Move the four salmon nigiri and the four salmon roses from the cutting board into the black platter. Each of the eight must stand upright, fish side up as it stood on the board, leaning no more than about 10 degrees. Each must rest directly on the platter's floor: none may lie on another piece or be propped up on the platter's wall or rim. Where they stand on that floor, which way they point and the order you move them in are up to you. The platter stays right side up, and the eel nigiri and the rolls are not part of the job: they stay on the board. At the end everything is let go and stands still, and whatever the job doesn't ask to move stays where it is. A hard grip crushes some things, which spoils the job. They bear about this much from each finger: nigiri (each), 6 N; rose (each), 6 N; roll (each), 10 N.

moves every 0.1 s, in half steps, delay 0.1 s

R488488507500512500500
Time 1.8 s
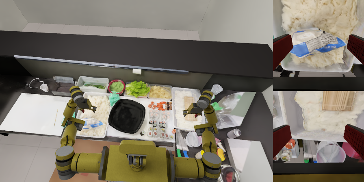C558 R618786367498600499600502494084e645757332 L404787377500600498600500497084e375758345

R477478513500522500500 L504496500
R455478526500538498500e485462527 L504496500
R438480537500556498500e479454531
R428482542500566498500
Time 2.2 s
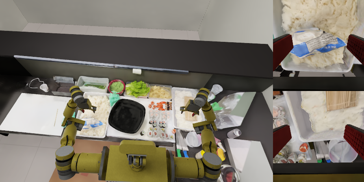C558 R609782372498600499593501462084e640752337 L404787377500600498600500497084e375758345

R418486546500570498500
R412490548498570500500e438464535
R410492548498570500500e441460531
R414494550500568498500
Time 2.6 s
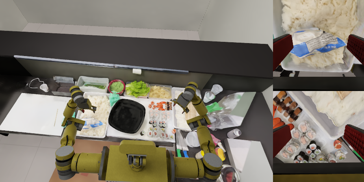C558 R590780382499600499557500418084e626745344 L404787377500600498600500497084e375758345

R410500550500568498500
R408502549500564498500
R408506547500560498500
R420514540500544498500
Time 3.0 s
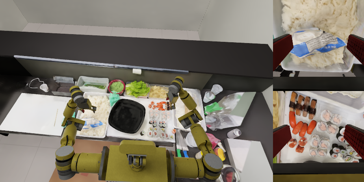C558 R571780394499600500507500400084e611739348 L404787377500600498600500497084e375758345

R430518535500528500500
R457524522500514500500e480478503
R482530509e502490502
R496516504
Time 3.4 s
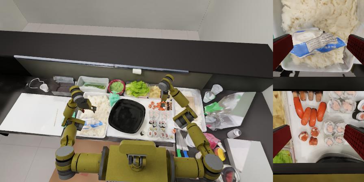C558 R560785399499600501494501400084e602735349 L404787377500600498600500497084e375758345

hold
hold
hold
R490498502498490504461
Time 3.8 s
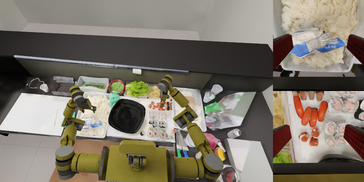C558 R560786400499600501494501400084e603734349 L404787377500600498600500497084e375758345

R478494505496484508461
R460508510495474516469
R445522513495464522488
R439536515497464524505e498492502
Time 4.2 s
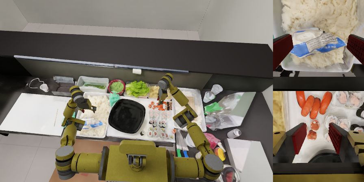C558 R552788402488599496515498401040e601732350 L404787377500600498600500497084e375758345

R435548515497466524505e494492500
R451552512499478514500
R460550510500490506500
R476538503
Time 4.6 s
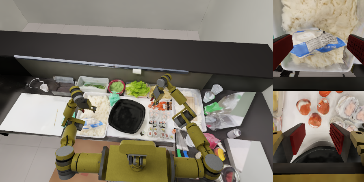C558 R540799405477597492532500405043e599733349 L404787377500600498600500497084e375758345

R494532498
R500516498e508498502
R502504498e506490502
hold
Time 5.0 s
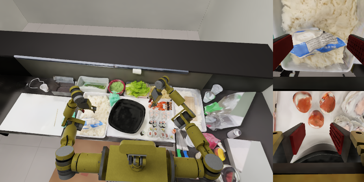C558 R539802404477597492533500406043e599734349 L404787377500600498600500497084e375758345

hold
hold
R498520502
R494540504
R496540502
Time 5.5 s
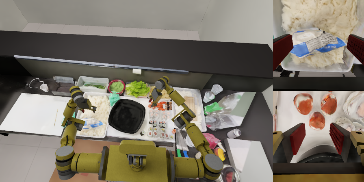C558 R539807405477597492533500405043e599735349 L404787377500600498600500497084e375758345

R498534500
R500526498
R500518498e508494502
R500510500500500500483e506486504
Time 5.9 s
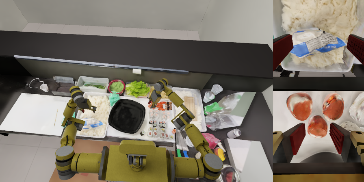C558 R538812405476597492533500406043e599737349 L404787377500600498600500497084e375758345

R504502500500500498483
R502500500500500500481
hold
hold
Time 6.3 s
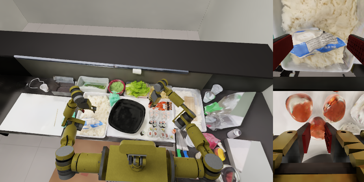C558 R539812405477597492533500406021e600736349 L404787377500600498600500497084e375758345

R498502500
R500492500
R500480500
R500464500
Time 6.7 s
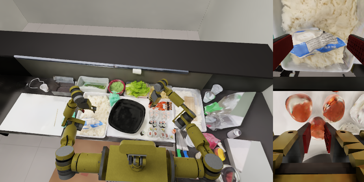C558 R539811405477597492533500406021e600735349 L404787377500600498600500497084e375758345

R500454500
R498458502e498464504
R498464502e498466504
R500482502
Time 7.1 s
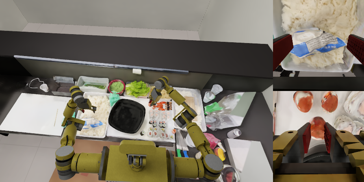C558 R538801405477597492533501406021e600730350 L404787377500600498600500497084e375758345

hold
hold
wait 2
R490486494500510498500
R477472489500520498500
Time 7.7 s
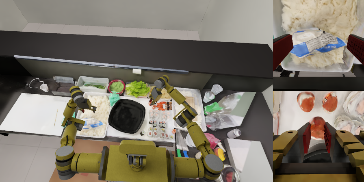C558 R538800405477597493529500404021e600729350 L404787377500600498600500497084e375758345

R457470480500538498500
R439472473500554498500
R420482464502558502500
R410492456502562502500
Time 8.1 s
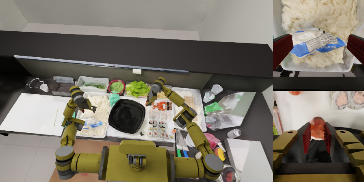C558 R523794398477597503484500401021e597733349 L404787377500600498600500497084e375758345

R418526458500540502500
R422554462500516502500
R451562474500506500500
R479560487e481550485
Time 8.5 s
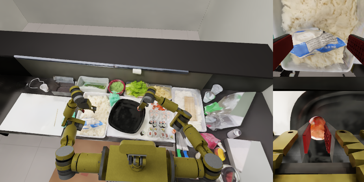C558 R509802392476597507471500404021e592740347 L404787377500600498600500497084e375758345

R494544494e487544487
R496534494
R498524498
R500518500
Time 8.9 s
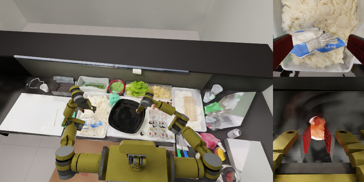C558 R509810391477597507471500404021e590747346 L404787377500600498600500497084e375758345

R500510500500500500518
R500502500500500500518
R500500500500500500514
Re494508496
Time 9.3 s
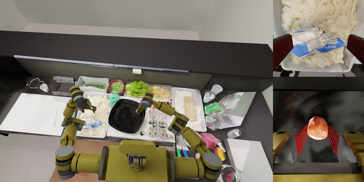C558 R509812391477597507471500404037e590748345 L404787377500600498600500497084e375758345

Re494508496
hold
hold
hold
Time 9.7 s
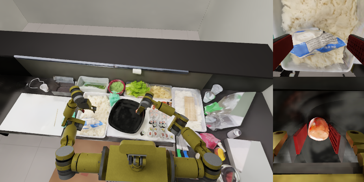C558 R509811391477597507470500404037e590747345 L404787377500600498600500497084e375758345

hold
R500476500
R502450502
R533436522500510502508
R564430541502518502508
R583450554506540506506
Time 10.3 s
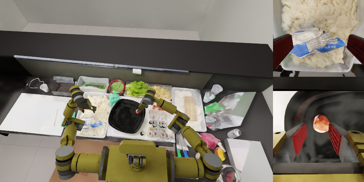C558 R516799395477597509465500406042e594745346 L404787377500600498600500497084e375758345

R593474560510560508500
R595492557508560510500
R589500556509556514500
R578512548506538510500
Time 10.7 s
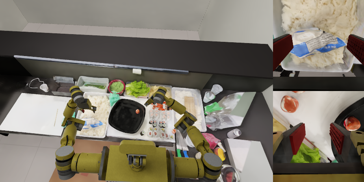C558 R536796408477594526427501432043e607749346 L404787377500600498600500497084e375758345

R572520541502522506500
R543528524500512504500
R516534507
R506520500
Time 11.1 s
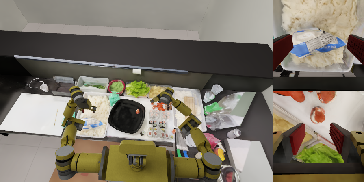C558 R545801414476593529420499440043e615754344 L404787377500600498600500497084e375758345

R504504500
hold
hold
R498520504
R498540506
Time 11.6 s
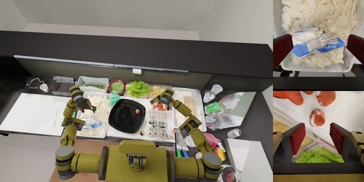C558 R545803414476593530420499440043e615756343 L404787377500600498600500497084e375758345

R500542502
R500536500
R500526498
R502518498
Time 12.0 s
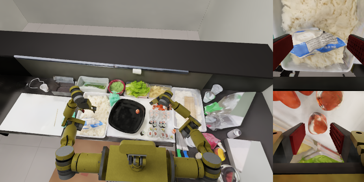C558 R545811414476593529420499440043e615760341 L404787377500600498600500497084e375758345

R502510500502500498482
R500504500502500498482e490512494
R500500500500500500481e490510496
hold
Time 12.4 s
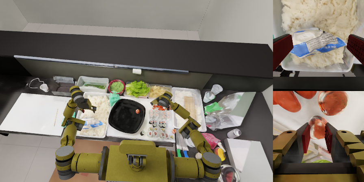C558 R545812415477593530420500440021e615761341 L404787377500600498600500497084e375758345

R500502500
hold
R500490500
R500480500
R500466502
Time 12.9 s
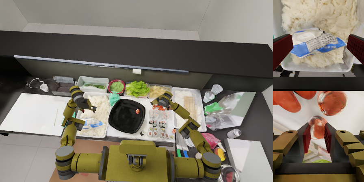C558 R545811414478593530420500440021e615761341 L404787377500600498600500497084e375758345

R500454502
R500456502
R498464500
R498480500
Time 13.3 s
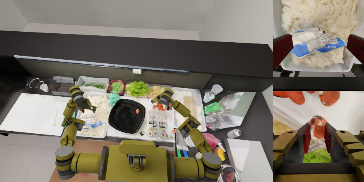C558 R545802414478593530420500440021e614757343 L404787377500600498600500497084e375758345

R498496502
hold
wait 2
R491482488500496500500
R485464479500492500500
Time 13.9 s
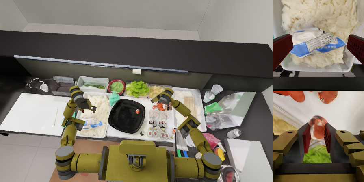C558 R544799413477593529421500438021e613755344 L404787377500600498600500497084e375758345

R460462452498478500500
R440470427498466498500
R426482412500460498500
R419494400500454500500
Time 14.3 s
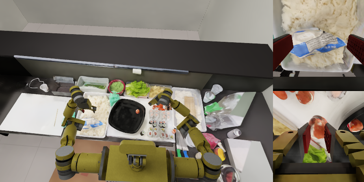C558 R533793399472593523436500423021e609754344 L404787377500600498600500497084e375758345

R417504396500456502500
R417512394500460502500
R415520392500464502500
R413528392500470502500
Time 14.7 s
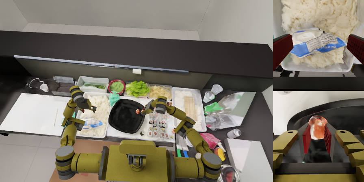C558 R513797373465593512466500406021e600759342 L404787377500600498600500497084e375758345

R421536402500484502500e445546473
R432542413e444550467
R451544436
R468542458
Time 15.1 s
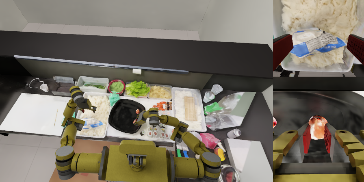C558 R500804357464593511471500404020e593766337 L404787377500600498600500497084e375758345

R483538477
R496532492e491534476
R500524498e489532475
R498518496
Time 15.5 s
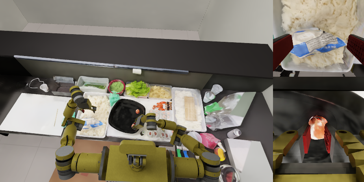C558 R498811354464593510471499404020e591772334 L404787377500600498600500497084e375758345

R498510498500498500518
R500502500500498500518
R500500500500500500514e492510490
Re492510490
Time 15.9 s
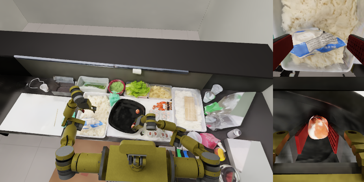C558 R498812355464593511471500404037e590773332 L404787377500600498600500497084e375758345

hold
hold
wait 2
R500478500
R500456500
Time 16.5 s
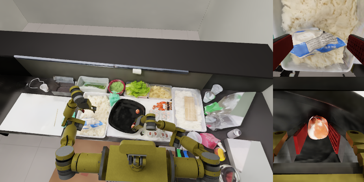C558 R498811355464593510471500404037e590773332 L404787377500600498600500497084e375758345

R530440499500500500508
R562432495500498500508
R590446492502482498507
R614466490502468494500
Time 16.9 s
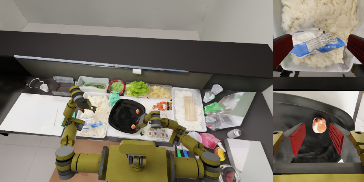C558 R514797352465593507481500402043e596769335 L404787377500600498600500497084e375758345

R618482490500458494500
R614488492500452496500
R612492493500452496500
R610496491498450496500
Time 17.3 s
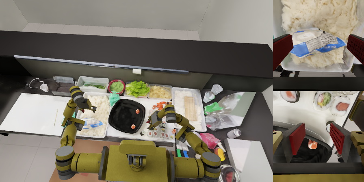C558 R535795350467594496514500401043e610768337 L404787377500600498600500497084e375758345

R610498489498448500500
R612502491498450502500
R616506490496452502500
R614508490496454504500
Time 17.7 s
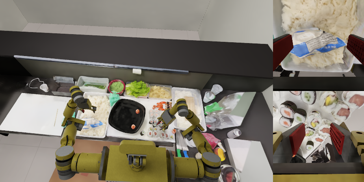C558 R559795347471594481553499415043e627766335 L404787377500600498600500497084e375758345

R610512491498462504500
R606514491498468504500
R592518492498482502500
R578520492
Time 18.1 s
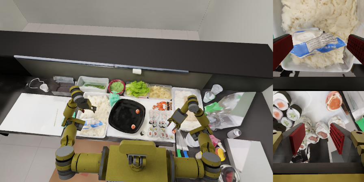C558 R584798345474593473572500431043e642767328 L404787377500600498600500497084e375758345

R546524496e541506470
R514530499e519508481
R506518498
R502506498
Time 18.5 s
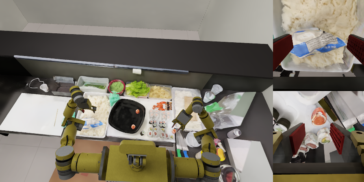C558 R588802344474593473572500430043e647768324 L404787377500600498600500497084e375758345

hold
hold
R500520498
R500540494
R500540494
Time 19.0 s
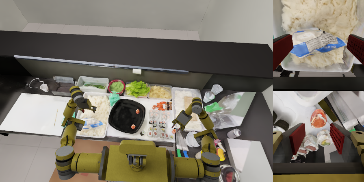C558 R588806344474593473572500430043e647770322 L404787377500600498600500497084e375758345

R500536498
R502526498
R502518498
R500508500498500500482
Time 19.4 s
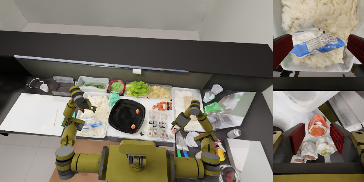C558 R588812344474593473572500430043e647773319 L404787377500600498600500497084e375758345

R500502500498500500482
R500502500500500500481
hold
hold
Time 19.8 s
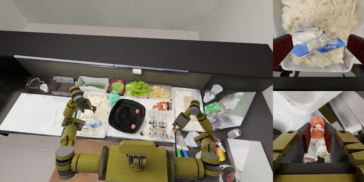C558 R588813344474593473572500430021e648773319 L404787377500600498600500497084e375758345

hold
R500492500
R500482500e508484510
R500466500e509474516
R502454500
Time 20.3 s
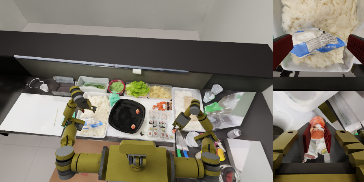C558 R587809344474592472572500431021e648771321 L404787377500600498600500497084e375758345

R500458502
R500464502
R500482502
R500496502
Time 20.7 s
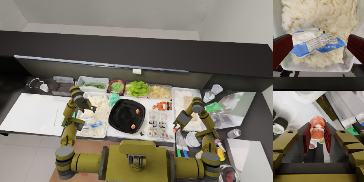C558 R588801344474593473572500431021e648767324 L404787377500600498600500497084e375758345

hold
hold
R484488507500504498500
R471476513502508498500
R445476525504522498500
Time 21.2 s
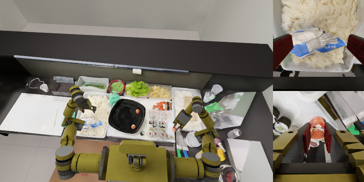C558 R585799345474593474570499428021e645766327 L404787377500600498600500497084e375758345

R424478536504536496500
R408482543502542496500
R396484547504548496500
R392488547504548498500
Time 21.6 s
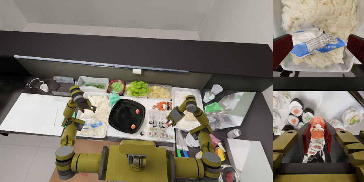C558 R566795355471594485541499409021e634763334 L404787377500600498600500497084e375758345

R392492547502548500500
R388494547502546502500
R388498545502544502500
R386502548500542504500
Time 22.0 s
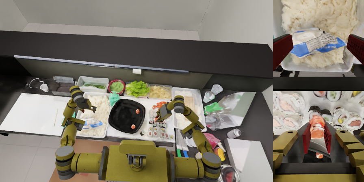C558 R542794366467594499505500400021e618762339 L404787377500600498600500497084e375758345

R384504550500540506500
R382508548500536504500
R382512552500532504500
R380518550500520504500e426466510
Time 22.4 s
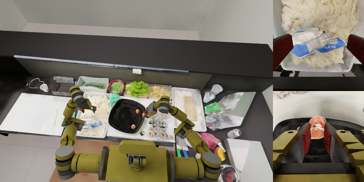C558 R517796378465593509476500403021e600759342 L404787377500600498600500497084e375758345

R378524550500510502500e426454510
R398532545
R414536534
R441538523
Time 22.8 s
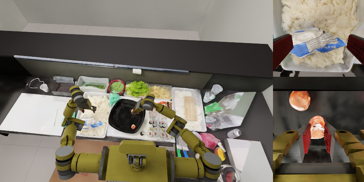C558 R492804388464593511471500404021e585753342 L404787377500600498600500497084e375758345

R465538512
R482534505e496496500
R496530500e508500504
R500520502
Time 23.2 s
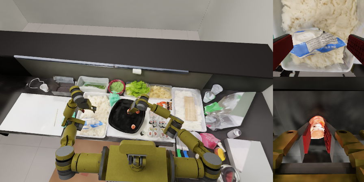C558 R489809389464593511472500404021e581751342 L404787377500600498600500497084e375758345

R500516500
R500508498498500500518
R500502500498500500518
R500502500500500500514
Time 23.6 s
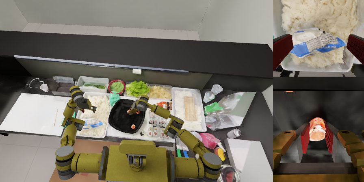C558 R489812390464593510471499404034e582752342 L404787377500600498600500497084e375758345

hold
hold
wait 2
R502478500
R502454500
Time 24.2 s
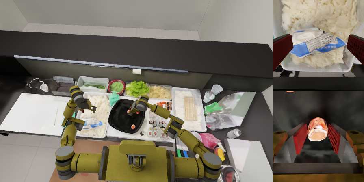C558 R489809390464593510471500404037e584751343 L404787377500600498600500497084e375758345

R541446512500504500508
R579444520500506500508
R607454527502514500507
R624464530502522500500
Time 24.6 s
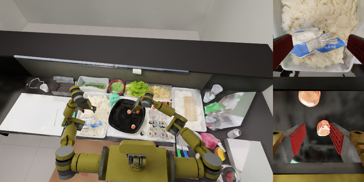C558 R504799393465593512466500406043e592750344 L404787377500600498600500497084e375758345

R630476532500526500500
R630482532500528502500
R628494530500524500500
R624502530502522500500
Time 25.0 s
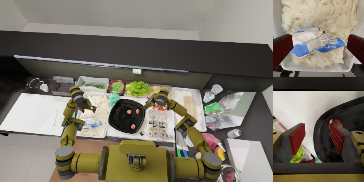C558 R532795399468593519449500414044e610753344 L404787377500600498600500497084e375758345

R601516523502514500500
R579528518
R541532510
R512532501
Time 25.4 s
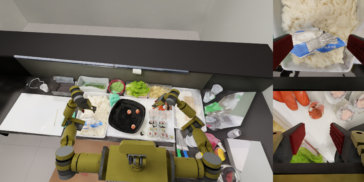C558 R548800403469593522443500418044e622757341 L404787377500600498600500497084e375758345

R502520498
R502506500
hold
hold
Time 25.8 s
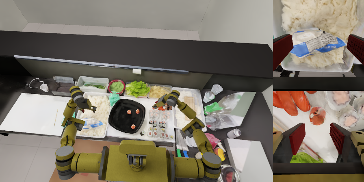C558 R548802403469593521443500418044e623760340 L404787377500600498600500497084e375758345

R500520500500502500500
R500540500
R502542498
R502534500
R500524500
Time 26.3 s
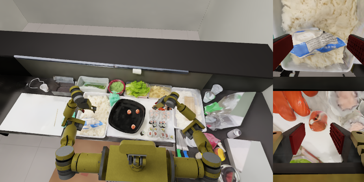C558 R548810403469592522442500418044e624763338 L404787377500600498600500497084e375758345

R500518498
R500510500498500500482
R500504500498500500482
R500500500500500500480
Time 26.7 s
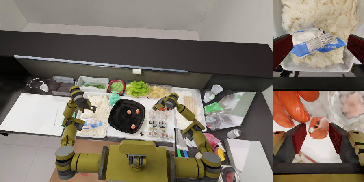C558 R549813403469593521442499418023e624764337 L404787377500600498600500497084e375758345

hold
R500502500
hold
R500490500
R500480500
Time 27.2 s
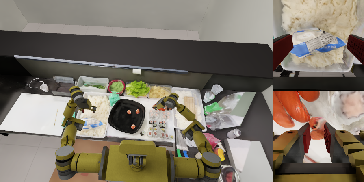C558 R549811403469593521443500418020e624763338 L404787377500600498600500497084e375758345

R500466502
R500454500
R498456502
R498462502
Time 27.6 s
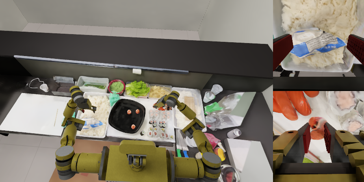C558 R548804403469593521443500418020e623760340 L404787377500600498600500497084e375758345

R500482500
R500496500
hold
hold
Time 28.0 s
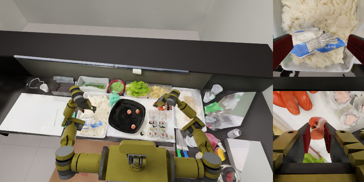C558 R549801403469593521443500418020e622758341 L404787377500600498600500497084e375758345

R483488489500496500500
R469474477500494500500
R438464455500488500500
R413464436500480502500
R396466425502476502500
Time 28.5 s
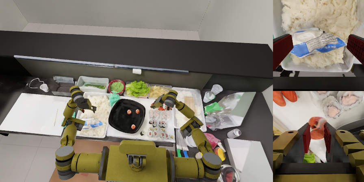C558 R536795394467593518451499413020e615756343 L404787377500600498600500497084e375758345

R388470417502476502500
R382480414500476502500
R380488412500478502500
R382506412502484502500
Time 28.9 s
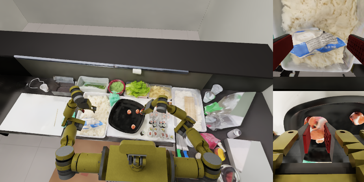C558 R511790375463592512466499406020e600755344 L404787377500600498600500497084e375758345

R382522412502488502500
R404546427500494500500
R423566440
R454566462
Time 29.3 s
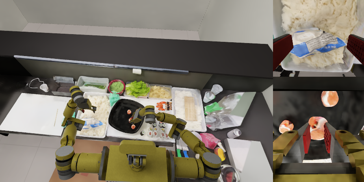C558 R489801359462592511471500404020e587760339 L404787377500600498600500497084e375758345

R481564481e486550469
R494548492e493546472
R496536492
R498524498
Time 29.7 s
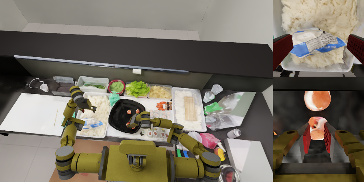C558 R487809357462592511470500404020e584767335 L404787377500600498600500497084e375758345

R500518498
R502510500500500500519e493520484
R502504500500500500519e491518484
R498500498500500502514
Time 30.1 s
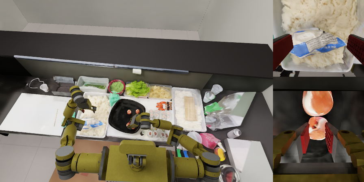C558 R487812357463592511470500404035e584769333 L404787377500600498600500497084e375758345

hold
hold
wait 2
R500478500
R500456500
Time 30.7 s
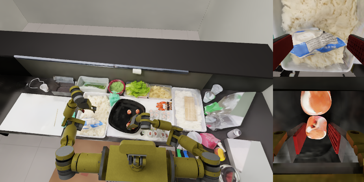C558 R488810357462592512471500404037e584768334 L404787377500600498600500497084e375758345

R521438515500500500488
R544426532500500500488
R575438552500494498491
R599454569502488496500
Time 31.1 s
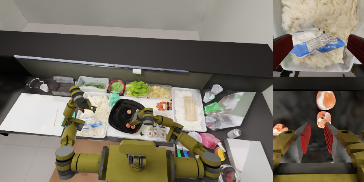C558 R500796365463592510475500403023e589761339 L404787377500600498600500497084e375758345

R610472575502486494500
R612484575500484492500e582456532
R612492577500482490500e581450528
R616498578502480490500
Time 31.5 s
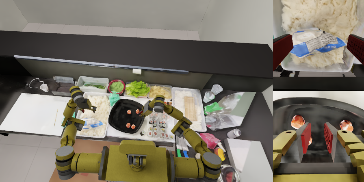C558 R521793379467594505488501401023e602754344 L404787377500600498600500497084e375758345

R612502575500480492500
R612504575498480492500
R612508575498482492500
R612512575500482492500
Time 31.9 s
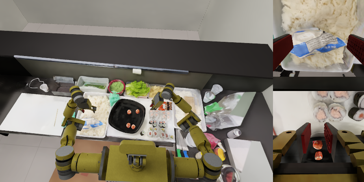C558 R548795397474596499507501400023e614744347 L404787377500600498600500497084e375758345

R608516571500486494500
R599516565498490496500
R583520554
R566522543
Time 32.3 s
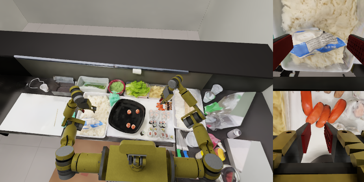C558 R566798409476597496514500401023e618737348 L404787377500600498600500497084e375758345

R537526526
R513528511
R502516504
R500504500
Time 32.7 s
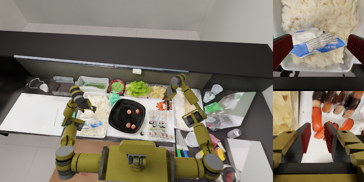C558 R571803413476597496513499401023e619735348 L404787377500600498600500497084e375758345

hold
hold
R500520504
R500540510
R500536504
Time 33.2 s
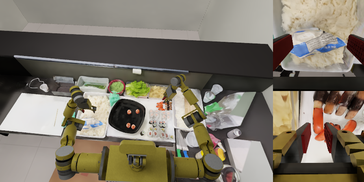C558 R571807414476597496513500401023e618737348 L404787377500600498600500497084e375758345

R500526498
R500520502
R498516506
R500512504
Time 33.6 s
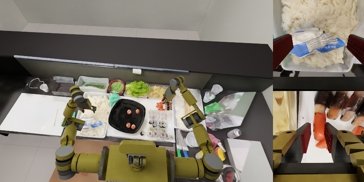C558 R570812415476597496513499401023e617738348 L404787377500600498600500497084e375758345

R498510500
R500506500500500500493
R500500500500500500493
R500500500500500500487
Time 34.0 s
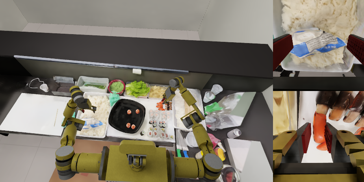C558 R570812415476597496513500401016e617739348 L404787377500600498600500497084e375758345

R500502500500500500493
hold
hold
R500492500
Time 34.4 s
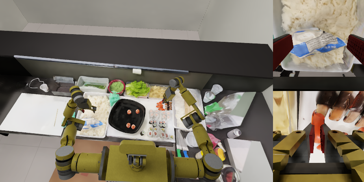C558 R570812415476597496513500401008e617737348 L404787377500600498600500497084e375758345

R500482500
R500466500
R500456502
R498458502
R498464500
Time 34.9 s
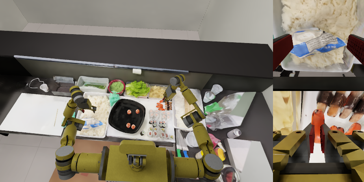C558 R571804415476597496514500401008e617734349 L404787377500600498600500497084e375758345

R500482502
R500496502
hold
hold
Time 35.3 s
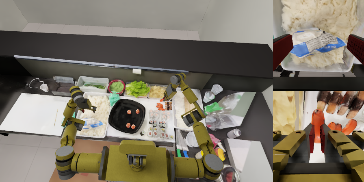C558 R571802415476597497514500401008e617733349 L404787377500600498600500497084e375758345

R483488489502504500500
R467478480502508500500
R436476463500516500500
R413480448500524500500
R395482439502526500500
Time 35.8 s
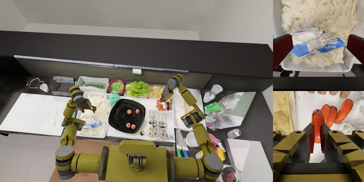C558 R557796408476597500500500400008e615738348 L404787377500600498600500497084e375758345

R385484432500528500500
R378490426500526502500
R378498426500524502500
R376508424500518502500
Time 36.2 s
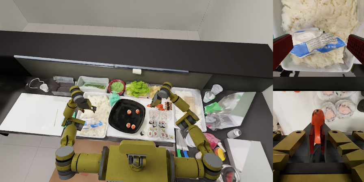C558 R529795390476597506476500403008e602747346 L404787377500600498600500497084e375758345

R376518424500514500500
R393534433500506500500
R409546442
R442550463
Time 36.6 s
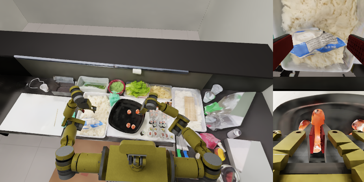C558 R510802378477597507471500404008e591752344 L404787377500600498600500497084e375758345

R469552479
R488542491
R498532496
R500524498
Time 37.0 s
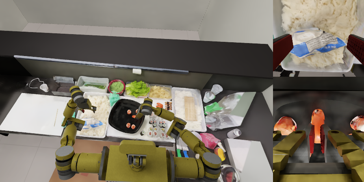C558 R505810375476597507472500404008e588757341 L404787377500600498600500497084e375758345

R500518498
R500508500500500500520
R500502500500500500520
R500502500500500500515
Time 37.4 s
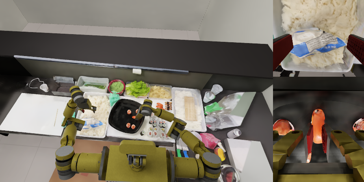C558 R505813375476597507471499404024e588758341 L404787377500600498600500497084e375758345

hold
hold
hold
R500476500
R502454500
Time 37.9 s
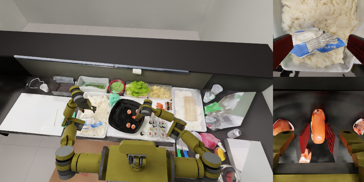C558 R506812375477597506471500404027e589757342 L404787377500600498600500497084e375758345

R531440519500508500540
R562434533500516498540
R574452540498542496534
R578470542494564494515
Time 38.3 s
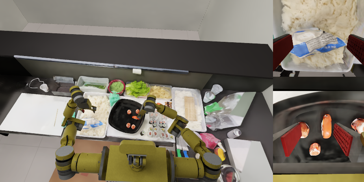C558 R516799381480597509455499411066e591752344 L404787377500600498600500497084e375758345

R576480538496570494505
R572486539498576496500
R572490539500578498500e524492507
R570494537502576498500e526490507
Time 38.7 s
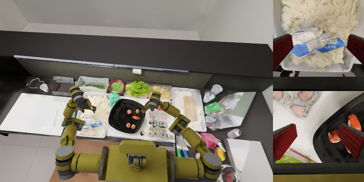C558 R533796390490598515413499451069e595751345 L404787377500600498600500497084e375758345

R574498536504576498500
R574500538506574500500
R574506536508568500500
R574510536508562502500
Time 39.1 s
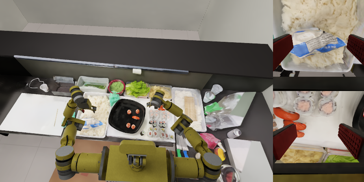C558 R549796398502597522400501506069e600752345 L404787377500600498600500497084e375758345

R568520535506538502500e542508498
R562532531502516500500e552508499
R541534518500506500500
R514534503
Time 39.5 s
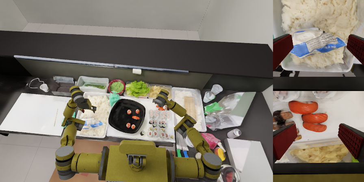C558 R562801404505597524403499525069e606755344 L404787377500600498600500497084e375758345

R502520500
R500506500
hold
hold
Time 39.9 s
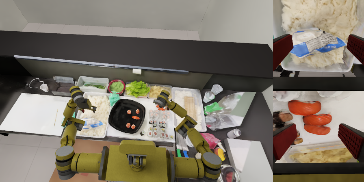C558 R562804404505597524403499525069e608757343 L404787377500600498600500497084e375758345

R500520498
R502540498
R502540498
R502534498
R500526500
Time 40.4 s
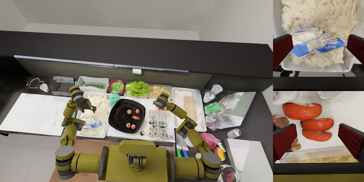C558 R562812404505597524403499525069e609761341 L404787377500600498600500497084e375758345

R500518500
R502510500500502498491
R500504500500502498491
R500500500500500500486
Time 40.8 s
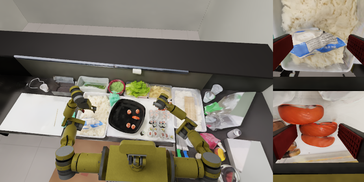C558 R562814404506597524403500525061e609762341 L404787377500600498600500497084e375758345

R500500500500500500493
R500502500500500500490
R500500500500500500493
hold
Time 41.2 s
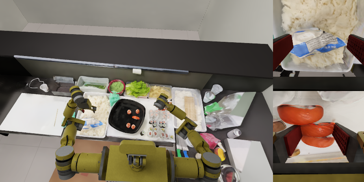C558 R562814404506597524403500525047e609762341 L404787377500600498600500497084e375758345

R500502500e494510494
R500492500e492504498
R498480498
R500466500
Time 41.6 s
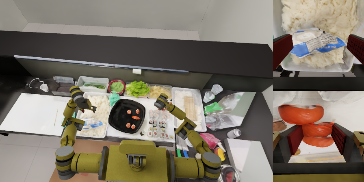C558 R562813404506597524403500525047e608761341 L404787377500600498600500497084e375758345

R500454500
R500456502
R498464502
R500482502
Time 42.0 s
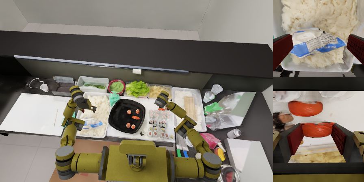C558 R562803404506597524403500525047e607758343 L404787377500600498600500497084e375758345

R500496502
hold
hold
R488490497498490500500
R474480495496480500500
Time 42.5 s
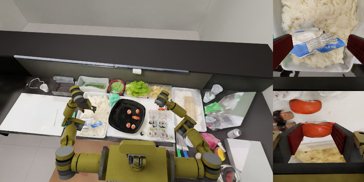C558 R561803404505597523402500522047e606755344 L404787377500600498600500497084e375758345

R458480494496460500500
R445480491494442498500
R441482491494438498500
R437484491494434500500
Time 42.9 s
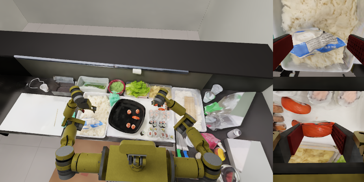C558 R550798402497598519402501482047e604750346 L404787377500600498600500497084e375758345

R437488489496434500500
R435488489498436502500
R431492487500436504500
R431494487502436504500
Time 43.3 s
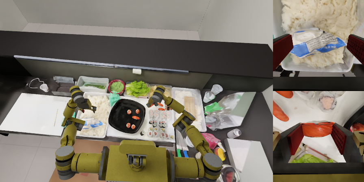C558 R533796399486598513428499431047e599744347 L404787377500600498600500497084e375758345

R427496488502438504500
R423500486504442506500
R415506484504450506500
R407514482504454504500e450478496
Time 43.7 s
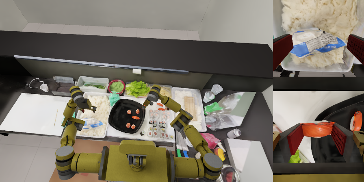C558 R518796396478597509459499409047e593741347 L404787377500600498600500497084e375758345

R407532482502474502500
R411548484
R441554487
R469552489
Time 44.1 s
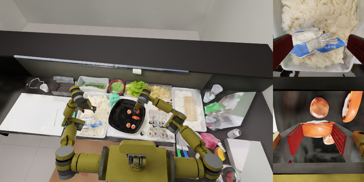C558 R500805393476597507471500404047e582739345 L404787377500600498600500497084e375758345

R488544497
R496532498
R500522498
R500518498
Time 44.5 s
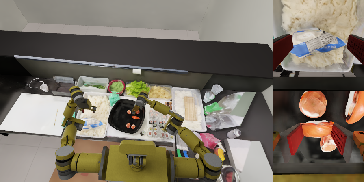C558 R498813392476597507470499405047e580743344 L404787377500600498600500497084e375758345

R500510500500498500520
R500502500500498500520
R500500500500500500515
R500500500500500500505
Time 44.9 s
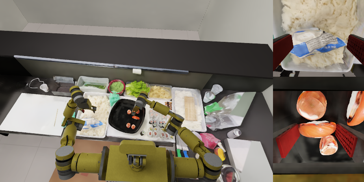C558 R499813392476597507471499404065e580743344 L404787377500600498600500497084e375758345

hold
hold
R502476500
R502452502
R537432512502502500463
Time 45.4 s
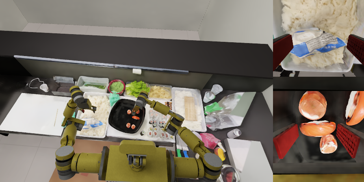C558 R500807393476597507471500404061e584741345 L404787377500600498600500497084e375758345

R573420520502502500463
R608442533502508500472
R636466539500516500492
R646482541500518500506
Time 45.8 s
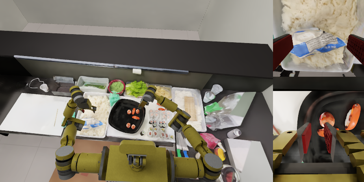C558 R521796398477597509466500406025e596739348 L404787377500600498600500497084e375758345

R642494539500518500500
R640506539500518500500
R638510537500518500500
R612518531500510500500
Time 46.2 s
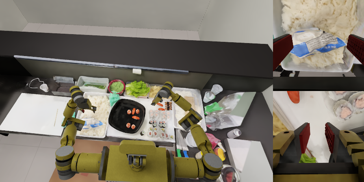C558 R551796406478597512453500412027e616743347 L404787377500600498600500497084e375758345

R593522525500504500500
R555528513
R520532505e506526492
R506518500e496520494
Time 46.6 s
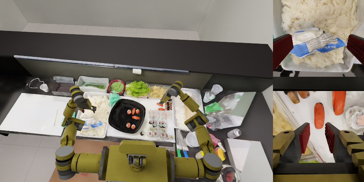C558 R563802410479597512452500412027e625746345 L404787377500600498600500497084e375758345

R500504500
hold
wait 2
R498520498
R496540496
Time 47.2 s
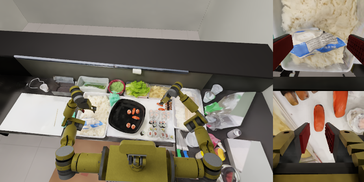C558 R563804410478597512452500412027e625749344 L404787377500600498600500497084e375758345

R498542496
R500536498
R500526498
R500518498
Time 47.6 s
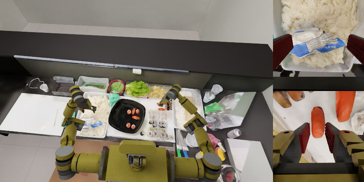C558 R562812409478597512452500412027e625753343 L404787377500600498600500497084e375758345

R500510500500500500489
R500502500500500500489
R502500500500500500485
R500502500500500500495
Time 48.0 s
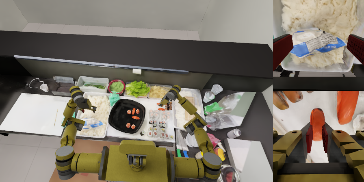C558 R563813409478597512452500412011e625753342 L404787377500600498600500497084e375758345

hold
hold
R500490500
R500480500
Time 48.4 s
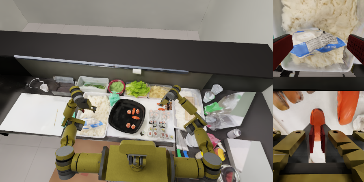C558 R563813409478597512452500412009e625753343 L404787377500600498600500497084e375758345

R500466500
R500454500
R500456502
R498464502
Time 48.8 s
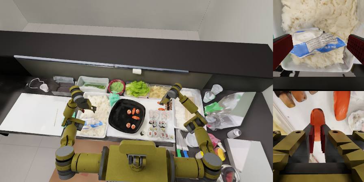C558 R563804409479597512452500412009e625749344 L404787377500600498600500497084e375758345

R498482502
R498496502
hold
hold
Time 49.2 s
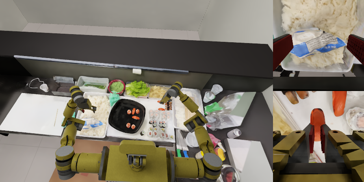C558 R563802409478597512452500412009e623747345 L404787377500600498600500497084e375758345

hold
R485490489
R469478477500496500500
R438476459500490500500
R415476442500488500500
R396480429500486500500
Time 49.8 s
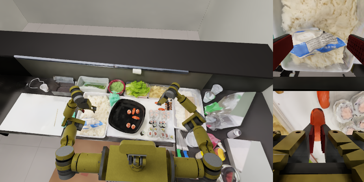C558 R551797401478597511457500410009e618747346 L404787377500600498600500497084e375758345

R384484424500484500500
R380490420500484500500
R382496420500484500500
R380508420500488502500
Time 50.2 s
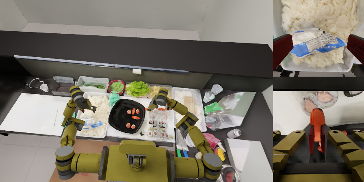C558 R526795384477597508467500405009e603748346 L404787377500600498600500497084e375758345

R382520420500492500500e411522484
R403536431e425530480
R419548442
R450550464
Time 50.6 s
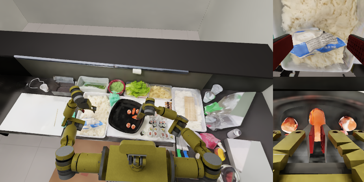C558 R505802369477597507470500404009e589753343 L404787377500600498600500497084e375758345

R475548479
R490540490
R498532496
R500522500e495528486
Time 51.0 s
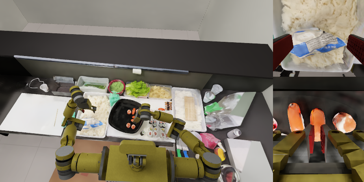C558 R501811366477597507471500404009e586758340 L404787377500600498600500497084e375758345

R500516500e493526484
R498508496500500502520
R500504498500500502520
R500502500500500500515
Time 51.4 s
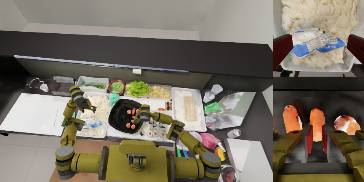C558 R501813366476597507471500404025e586761339 L404787377500600498600500497084e375758345

hold
hold
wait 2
R500478500
R500456500
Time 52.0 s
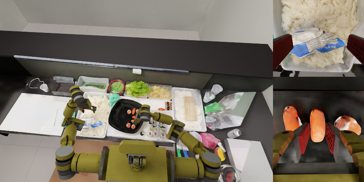C558 R501812366477597507471500404028e586760340 L404787377500600498600500497084e375758345

R529442517500500500506
R558436531500500500506
R586448546498498504505
R609460557496498506500
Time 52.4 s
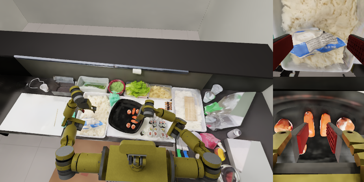C558 R512799372475597506472499404032e592755342 L404787377500600498600500497084e375758345

R619472560494500506500
R623482562492500506500
R625490562492500506500
R623496560494500506500
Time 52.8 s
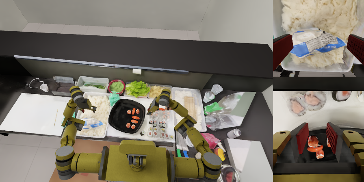C558 R541795386470595500474492404032e613753344 L404787377500600498600500497084e375758345

R617506558494500506500
R611512553494500506500
R588520542
R566530533
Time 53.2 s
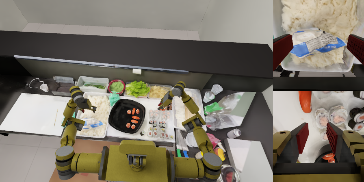C558 R561797396467594497475488404032e624752343 L404787377500600498600500497084e375758345

R535532516
R510532504
R502518500
R500504498
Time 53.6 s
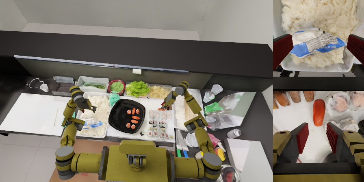C558 R565803398466594497475488404032e627753342 L404787377500600498600500497084e375758345

hold
hold
hold
R502520498
R504540496
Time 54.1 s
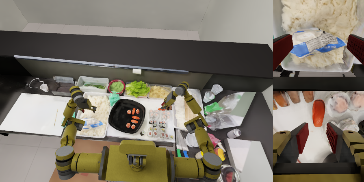C558 R565804398466594497475488404032e627754341 L404787377500600498600500497084e375758345

R504536496
R502526498
R500520502
R500516504
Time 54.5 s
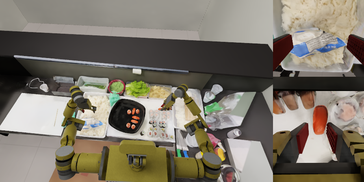C558 R565810398466594497475488404032e628757340 L404787377500600498600500497084e375758345

R500512502
R502512502
R500506502500500500484
R500500500500500498484
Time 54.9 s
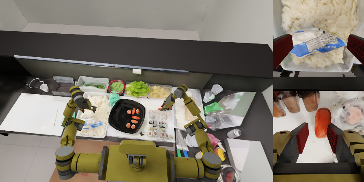C558 R566813398466594497475488404028e628758339 L404787377500600498600500497084e375758345

R500500500500500500482
hold
hold
hold
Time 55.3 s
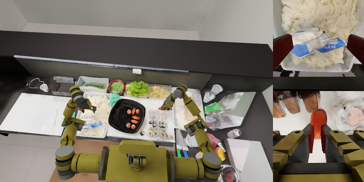C558 R566813398467594497475488404010e628758339 L404787377500600498600500497084e375758345

R500492500
R500482500
R500468500
R500456500
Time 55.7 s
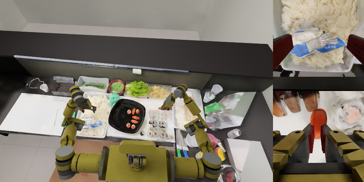C558 R566810398467594497475488404010e628756340 L404787377500600498600500497084e375758345

R500458502
R498462502
R498480500
R500496502
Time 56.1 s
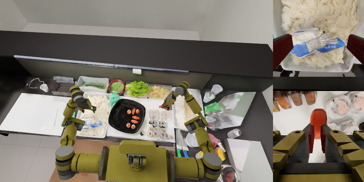C558 R566802398467594497475489404010e627753342 L404787377500600498600500497084e375758345

R500500500
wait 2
R482484497
R466470492
R425470480504500500500
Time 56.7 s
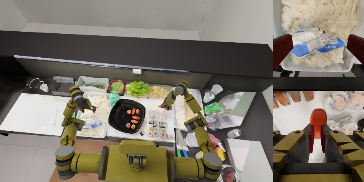C558 R560798397467594498474489404010e622752343 L404787377500600498600500497084e375758345

R390474471
R368482464504500502500
R358488461506500502500
R350498457506498502500
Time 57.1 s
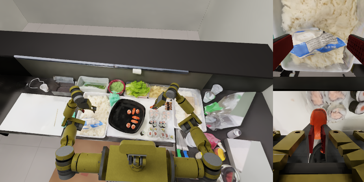C558 R536795390467594501473491404010e610752345 L404787377500600498600500497084e375758345

R352504457504500502500
R356514457
R356522457502498502500
R374532462e428488492
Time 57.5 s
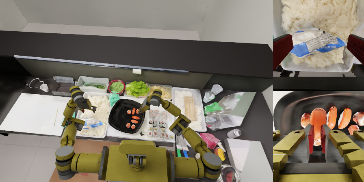C558 R504798382465594504473494404010e592752344 L404787377500600498600500497084e375758345

R388538465e437486489
R425544478
R455548484
R478540491
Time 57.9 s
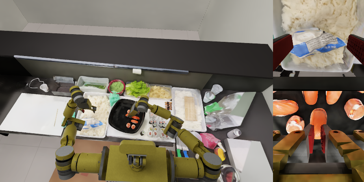C558 R486808377465594504473494404010e581752341 L404787377500600498600500497084e375758345

R494532496
R498522498
R500518498
R500510500500500500519
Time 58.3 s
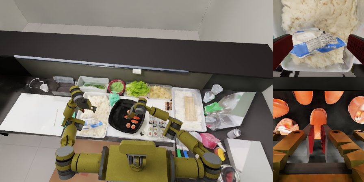C558 R485812376465594503473493404010e580754340 L404787377500600498600500497084e375758345

R500502500500500500519
R500500498500500500514
hold
hold
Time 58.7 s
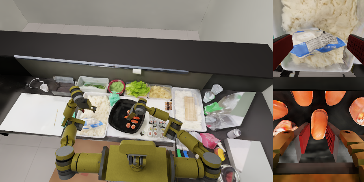C558 R485813376465594503473493404027e580754340 L404787377500600498600500497084e375758345

hold
R502478500
R502456500
R536442500502500498540
R572436498502500498540
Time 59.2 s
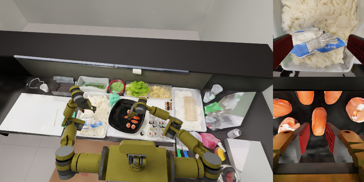C558 R491803375466594504474494404046e584751342 L404787377500600498600500497084e375758345

R596434497502502496540
R616432496502502492527
R614438496504502490515
R608444499504502490507
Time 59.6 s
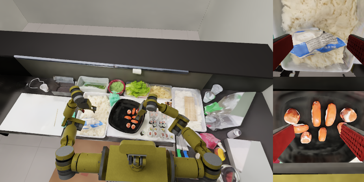C558 R515790374473596505472498404080e596748346 L404787377500600498600500497084e375758345

R590456498502500492500
R572466498502502494500e549476510
R550476500e538480508
R534486500
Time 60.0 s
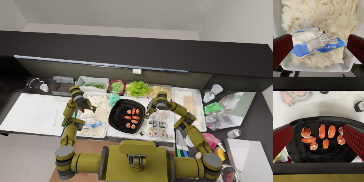C558 R528783374476597507471500404081e603745347 L404787377500600498600500497084e375758345

R516494499
R504498500
hold
hold
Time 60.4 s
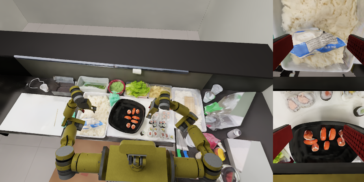C558 R530783374476597507471500404081e606744348 L404787377500600498600500497084e375758345

hold
hold
hold
hold
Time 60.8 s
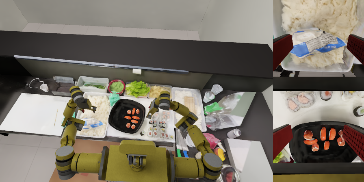C558 R530783374476597507471499404081e606744348 L404787377500600498600500497084e375758345

hold
hold
hold
hold
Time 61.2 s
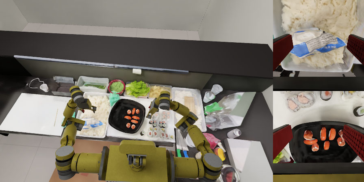C558 R530783374476597507471499404081e606744348 L404787377500600498600500497084e375758345

hold
hold
hold
hold
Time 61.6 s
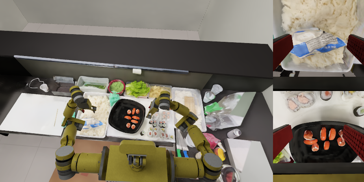C558 R530783374476597507471499404081e606744348 L404787377500600498600500497084e375758345

done
